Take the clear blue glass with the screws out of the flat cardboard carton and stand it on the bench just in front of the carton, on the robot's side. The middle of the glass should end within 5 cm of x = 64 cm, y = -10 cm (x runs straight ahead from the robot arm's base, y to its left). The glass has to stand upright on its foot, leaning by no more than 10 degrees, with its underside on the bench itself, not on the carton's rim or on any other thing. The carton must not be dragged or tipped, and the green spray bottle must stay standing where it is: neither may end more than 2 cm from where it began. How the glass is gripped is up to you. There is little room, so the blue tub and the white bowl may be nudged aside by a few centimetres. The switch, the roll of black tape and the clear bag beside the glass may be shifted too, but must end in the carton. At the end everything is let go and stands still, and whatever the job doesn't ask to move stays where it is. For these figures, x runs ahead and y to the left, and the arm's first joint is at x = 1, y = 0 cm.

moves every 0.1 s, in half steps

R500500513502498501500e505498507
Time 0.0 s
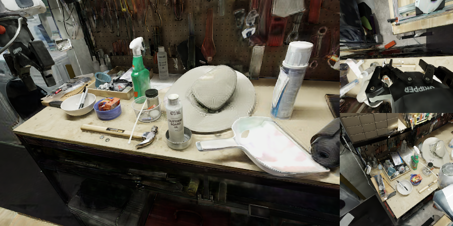C535 R407553356519596478411526536088e337464268

R498500546506496505500e515490526
R496502598514490509500e532482555
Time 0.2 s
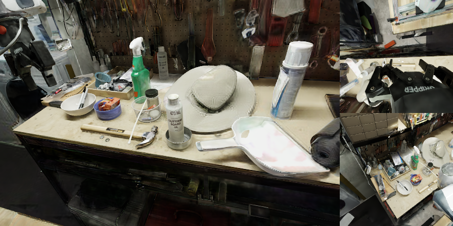C535 R407554358519596480410525536088e337463269

R490506661521486515500e552474593
R485510720527482520500e573472634
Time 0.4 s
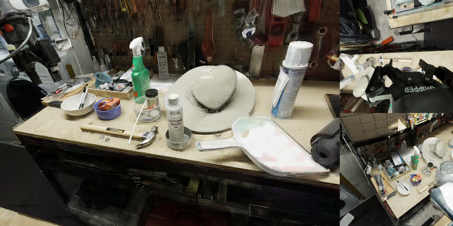C535 R406554368517598487408520535088e340462273

R481520766532480524500e587476670
R490520705523484519500e572484641
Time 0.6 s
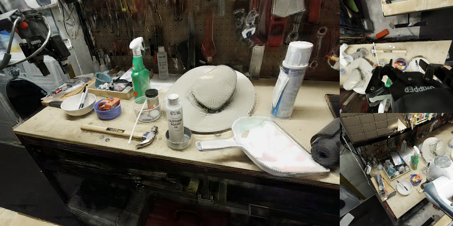C535 R404555385512599497406513532088e345460282

R487532724525484521500e575498659
R481542750529484522500e578514675
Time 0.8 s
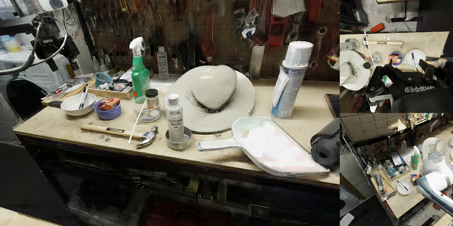C535 R403557396509600501405509530088e348460290

R484530700524488518500e560516637
R477544721526488519500e563532655
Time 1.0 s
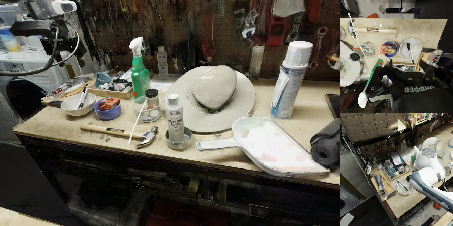C535 R401560415503599510404500527088e354461302

R473556735530490520500e561548664
R464568754535490521500e559564675
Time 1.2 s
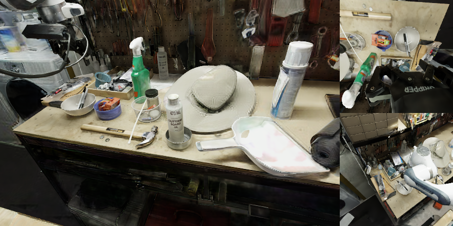C535 R398564430498598519403494524088e357463312

R462580748533492520500e554578676
R468584719530496517500e547584659
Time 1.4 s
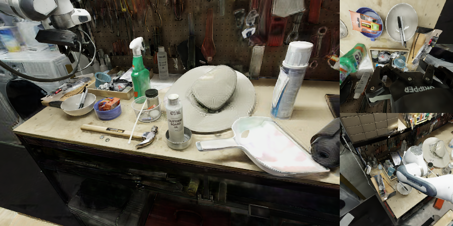C535 R394570447493596527403487522088e361468323

R479572678524498512500e534578630
R490548627516498508500e524562593
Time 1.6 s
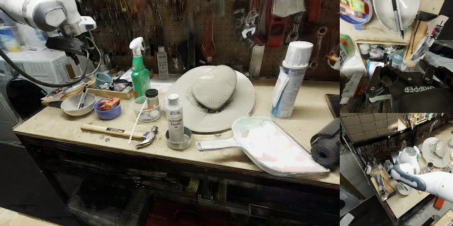C535 R393575456491595531404484521088e363472331

R497520581510498506500e513540556
R500500550507498504500
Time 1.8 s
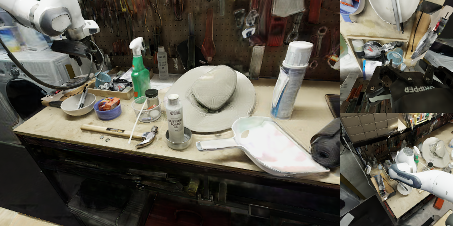C535 R392579463489594533404482521088e364475336

R503490531506498502500
R500488521
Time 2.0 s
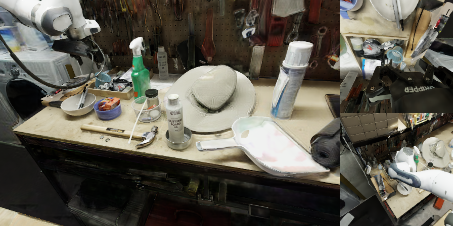C535 R392579464489594533404481521088e365476337

R499492517
R498496514
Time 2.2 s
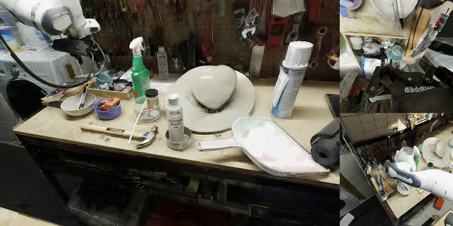C535 R392578465489593534404481521088e365476337

R498498512
R501500508
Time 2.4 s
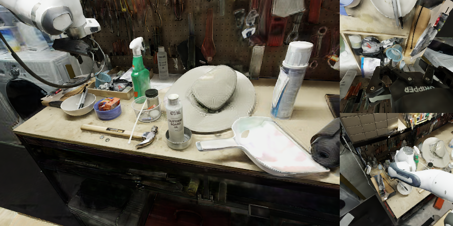C535 R392578466488593535404480520088e365476338

R500502506
hold
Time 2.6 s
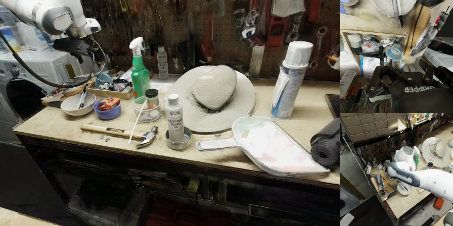C535 R392578467488593535404480520088e365477338

hold
hold
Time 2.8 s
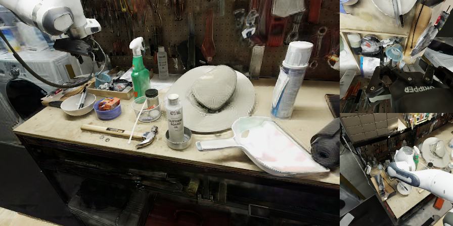C535 R392578467488593535404480520088e365477338

hold
R500498497
R500498497
R498498496
R498498496
R498498496
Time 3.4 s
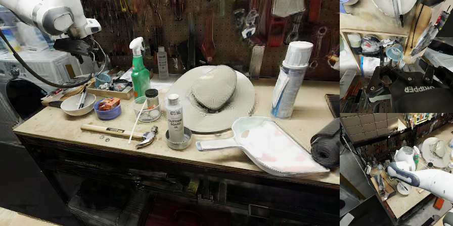C535 R392578467488593535404480520088e365477338

R500518503495496503460
R501538511489490504460
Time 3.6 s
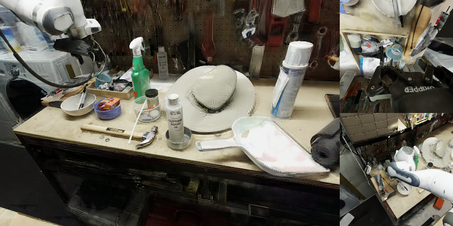C535 R392579467487593534404480519080e365477339

R503558521486488507460
R507572529484486507462
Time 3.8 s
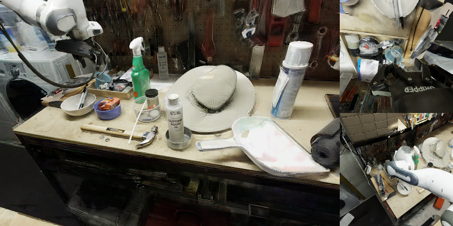C535 R391581467485594531404479517064e366479340

R506576534488488505473
R506572534492492504483
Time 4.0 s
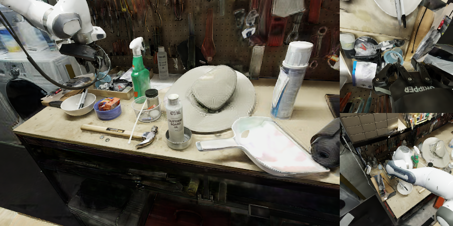C535 R391588469482595526404478515040e367484345

R504562529496496502493
R501552524
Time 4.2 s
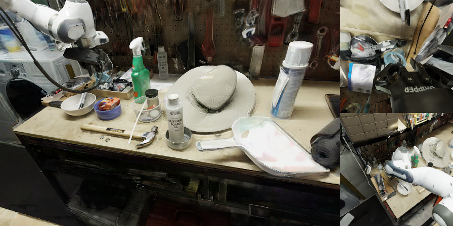C535 R391593470482595525404478514037e368487348

R499538520
R499528517
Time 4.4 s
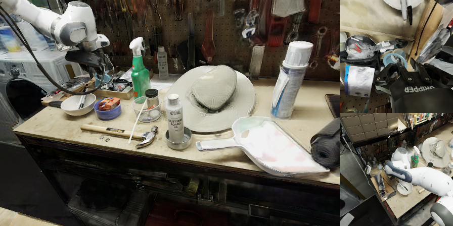C535 R391595471481595524404477514037e369489350

R500516516
R503510513
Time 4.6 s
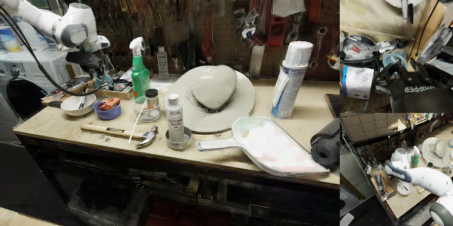C535 R391597471481595524404477514037e369490351

R503506513
R502504510
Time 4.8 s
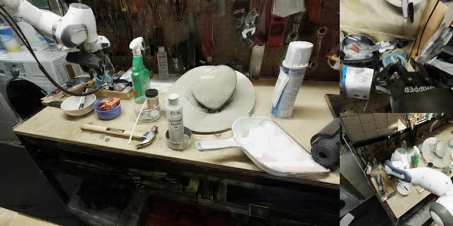C535 R391597471481595524404477514037e369490351

R502504510501500498463
R504504508501500498463
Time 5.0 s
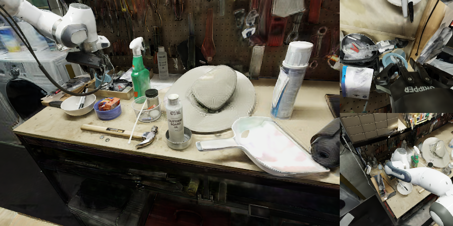C535 R391597472481595524404477514028e369490351

R504506508501500498467
R505506504501500498477
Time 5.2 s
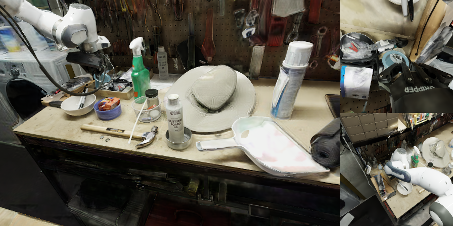C535 R390597472481595524404477513013e369490351

R505504504501500498488
R503504503501500498490
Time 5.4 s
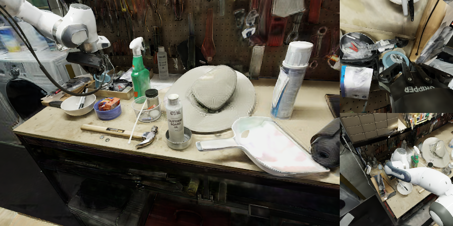C535 R391597472481595524404477513010e369490351

R506486502501500498490
R509468502500502497490
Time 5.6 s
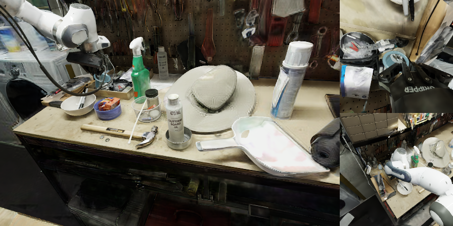C535 R391597472481595524403477513010e369490351

R509452495497510487490
R509438489494516479491
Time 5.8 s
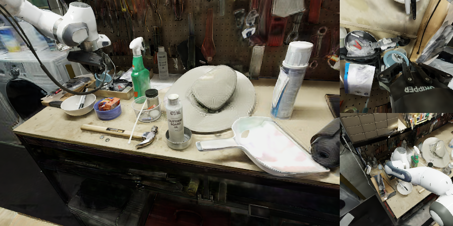C535 R393595473484596524403480514009e369490351

R504430480489524470491
R502428470487530463491
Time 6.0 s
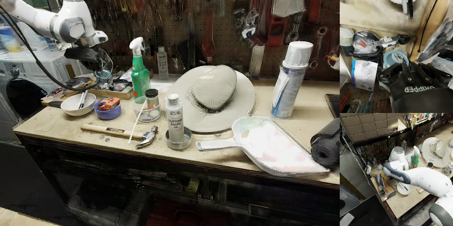C535 R393593473490597523403485518009e367489351

R501430462487532460491
R501436452487534460491
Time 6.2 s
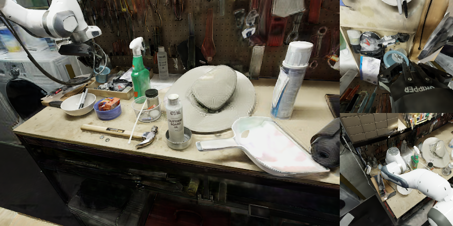C535 R393589474502598521403496524009e363488351

R503452450489526473491
R504466451490518484491
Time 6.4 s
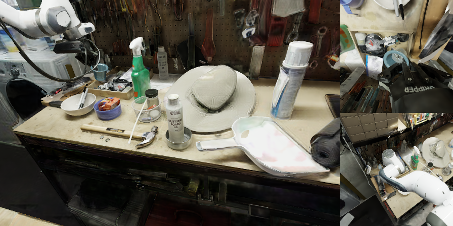C535 R392586474513597519405507531009e358486350

R509476452492512494491
R512480455493508499491
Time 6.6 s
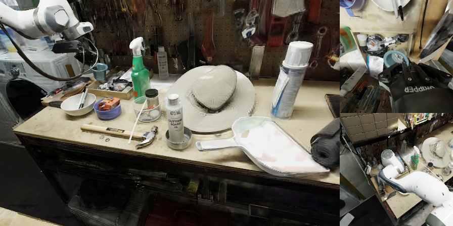C535 R393585473515597518406508532009e357486350

R510480456493508499491
R505478460494506500491
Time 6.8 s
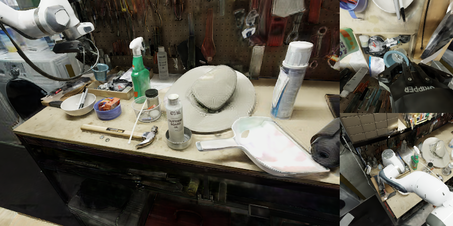C535 R394585471515597517406509534009e357485349

R500478466494504500491
R495482475
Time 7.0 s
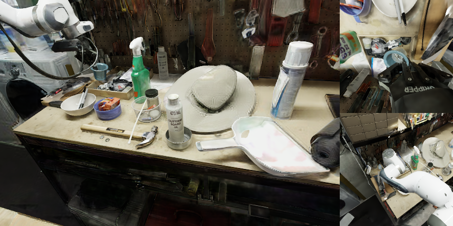C535 R394583469515598516407509535009e357484348

R493490486
R497500495
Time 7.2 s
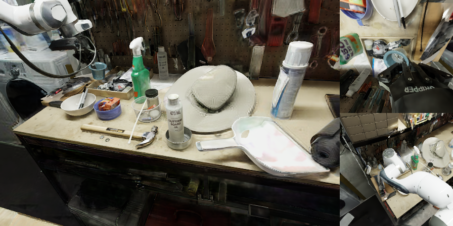C535 R394582467515598515407509535009e357482347

R499506502
R502508504
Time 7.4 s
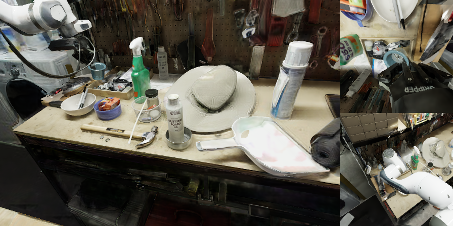C535 R393582467515598515407509535009e357482346

R504504508
R504502508
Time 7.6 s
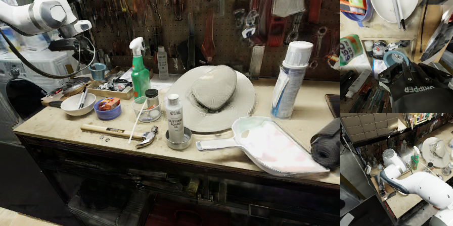C535 R393582467515598514407509535009e357482346

R502502510
R502502510
R502502510
R502502510
R502502510
R515502482498508493491
R529502453495516488491
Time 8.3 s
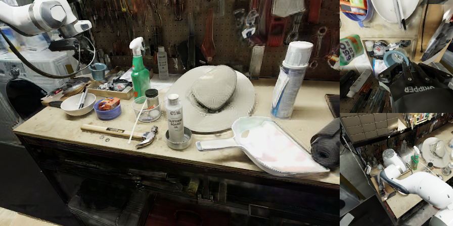C535 R394582466516598514407510535009e357482346

R524502455495516491491
R525500432492518491491
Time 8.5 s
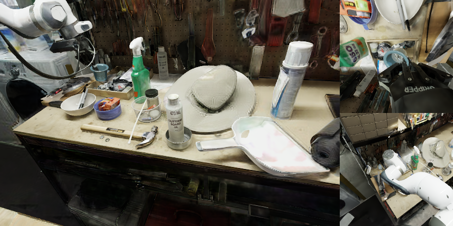C535 R398583464521597512410515540009e356482346

R525496414491522489491
R526492404489524488491
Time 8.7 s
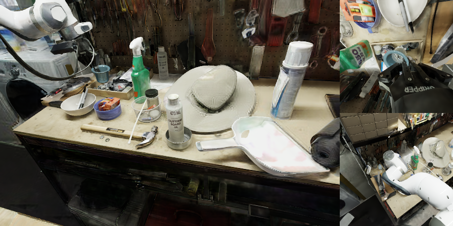C535 R401584460525596509412519544009e355481345

R524490390487526487491
R524488384486526488491
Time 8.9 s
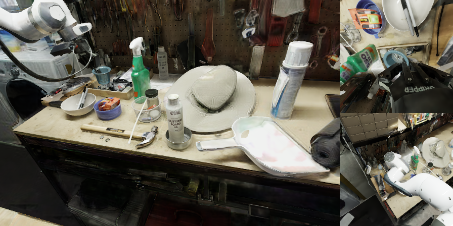C535 R403584456529596506415523548009e355480344

R513488404488520493491
R509496411490518494491
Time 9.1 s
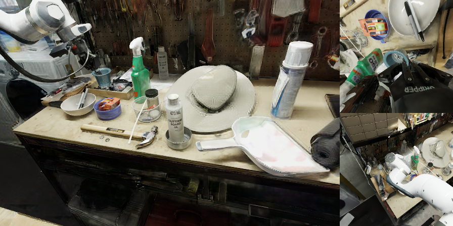C535 R406584450533595501419527553009e354478342

R509504414491518495491
R506520424491514495491
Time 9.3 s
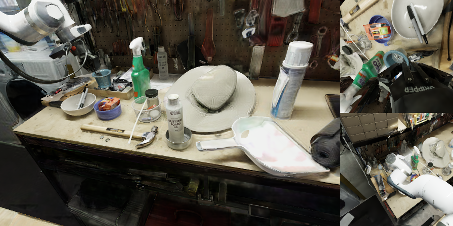C535 R408584445535594498423530556009e354477341

R501534436493510496491
R494544451496506499491
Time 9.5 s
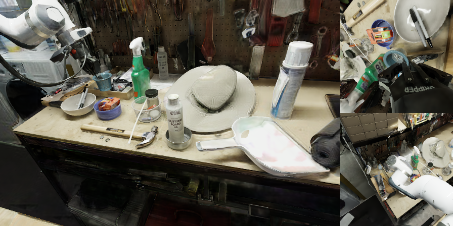C535 R409587442536593495425532557009e354477340

R490550465
R490554478
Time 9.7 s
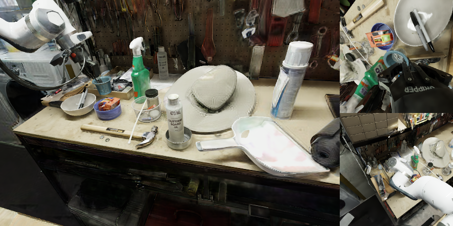C535 R408590440536593494425533558009e354477341

R493558486
R495560491
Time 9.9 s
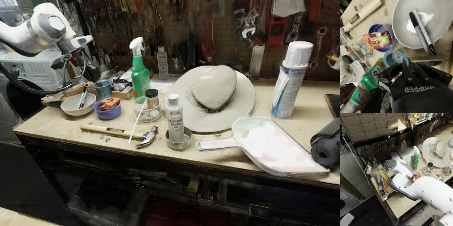C535 R408594439536593494425533558009e354478342

R496560492
R498550493
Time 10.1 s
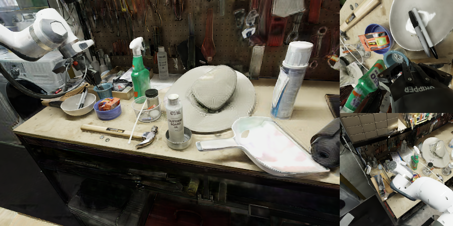C535 R408598439536593494425533558009e354479343

R498540493
R498526493
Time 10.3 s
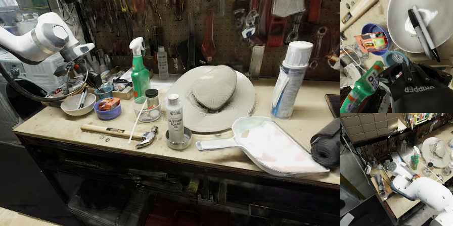C535 R408601439536593494425533558009e353480345

R498514493
R498508493
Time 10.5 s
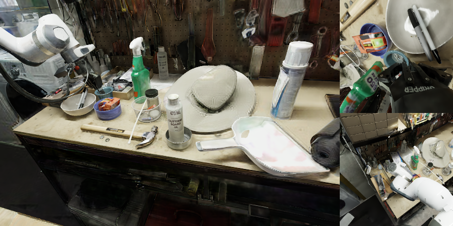C535 R408602439536593494425533558009e353481345

R498504493
R499504492
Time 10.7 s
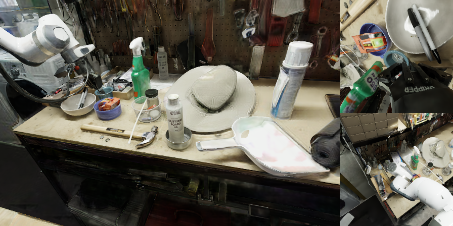C535 R408602439536593494425533558009e353481345

R499504492
R499502492500500503517
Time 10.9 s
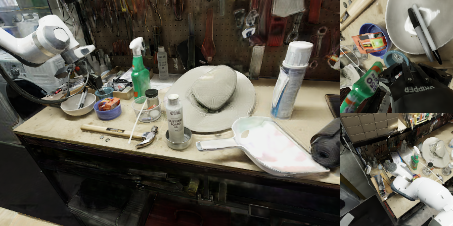C535 R408603439536593494425533558009e353481345

R498500493499500502517
R497498495499500502516
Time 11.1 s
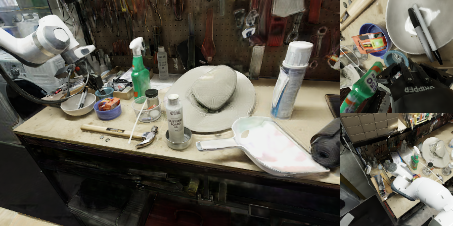C535 R408603439536593494425533558019e353481345

R497498495499500502506
R488478495
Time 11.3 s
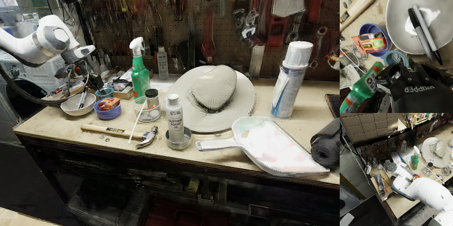C535 R408603439536593494425533558026e353481345

R480456499
R472430500
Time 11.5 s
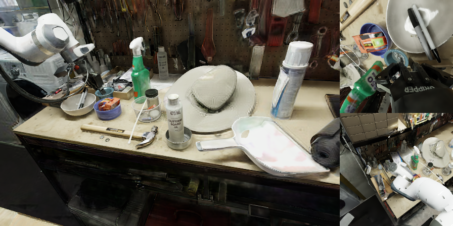C535 R408600440536593495425532558026e353479344

R464412496
R461392491496500502540
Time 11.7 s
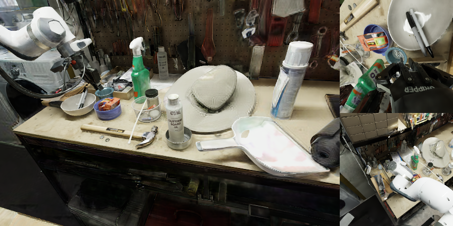C535 R405594440536593496425531559027e353477341

R462378486494500500540
R472408487496500499540
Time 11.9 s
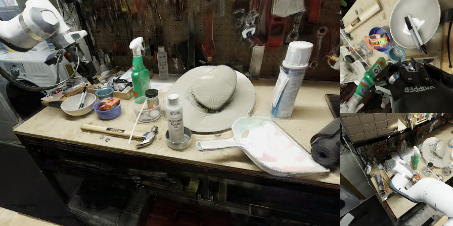C535 R404588440535593496425531559039e353475338

R483442489496500499540
R489478491493500499540
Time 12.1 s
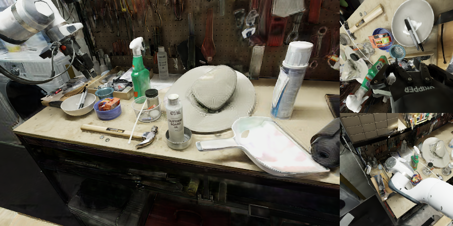C535 R402581440535594497425530559057e353472334

R495500491493500499531
R494506492493498499521
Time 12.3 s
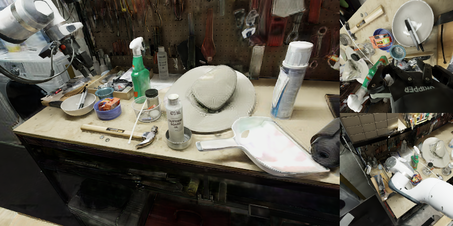C535 R402581439535594496425530559082e353472334

R494504495493498499512
R495502496494498498500
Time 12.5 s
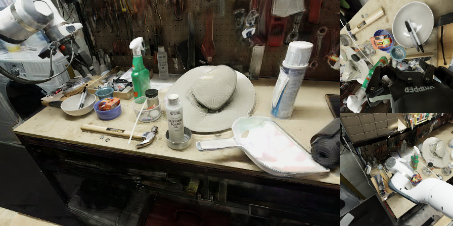C535 R402581438535593495425531559089e352472334

hold
R500498503
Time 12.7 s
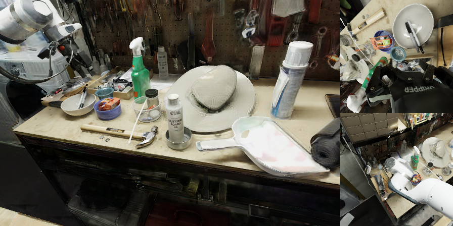C535 R401581438536593494425532558089e352472334

R503498505
R503498505
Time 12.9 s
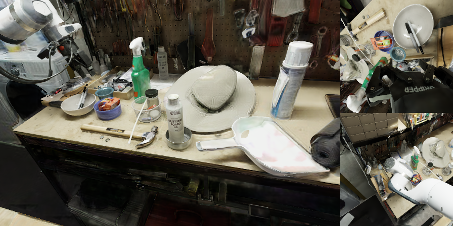C535 R401581438536593494425532558089e352472334

R505498507
R505498507
R503500505
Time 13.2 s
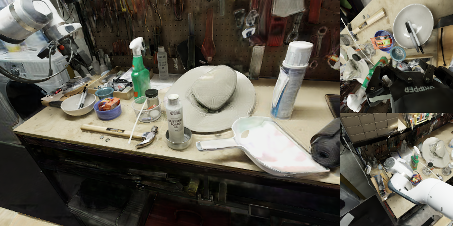C535 R401581438536593494425532558089e352472334

R503502505
R503502503
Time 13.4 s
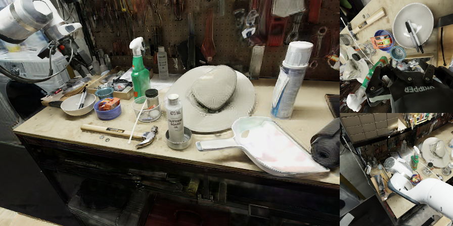C535 R401581438536593494425533558089e352472334

hold
hold
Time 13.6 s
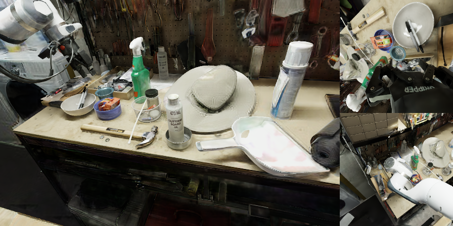C535 R401581438536593494425533558089e352473335

hold
hold
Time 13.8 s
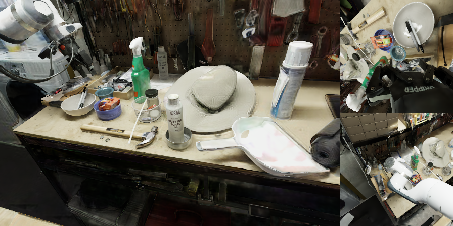C535 R402581438536593494425533558089e352473335

hold
hold
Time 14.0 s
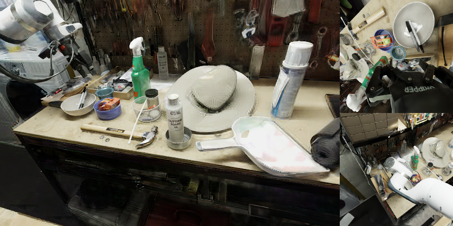C535 R402581438536593494425533558089e352473335

hold
hold
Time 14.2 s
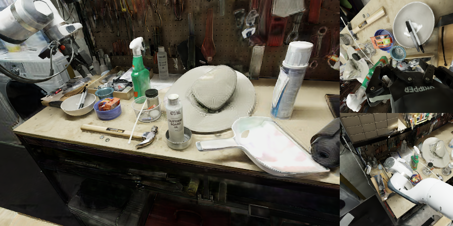C535 R402581438536593494425533558089e352473335

hold
hold
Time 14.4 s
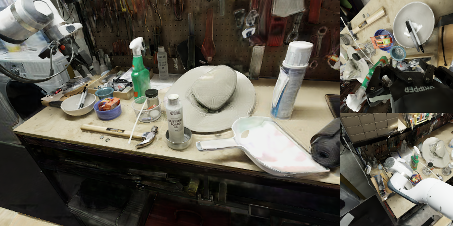C535 R402581438536593494425533558089e352473335

hold
hold
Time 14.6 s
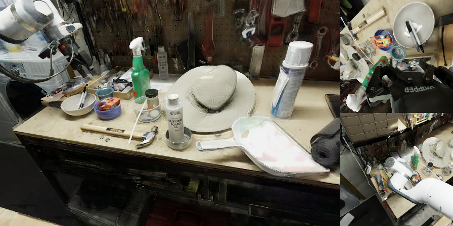C535 R402581438536593494425533558089e352473335

hold
hold
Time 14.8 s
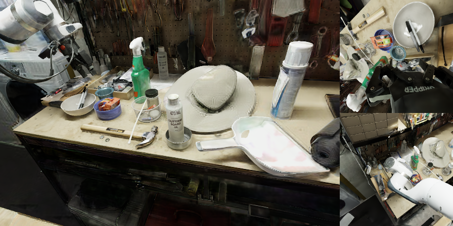C535 R402581438536593494425533558089e352473335

done
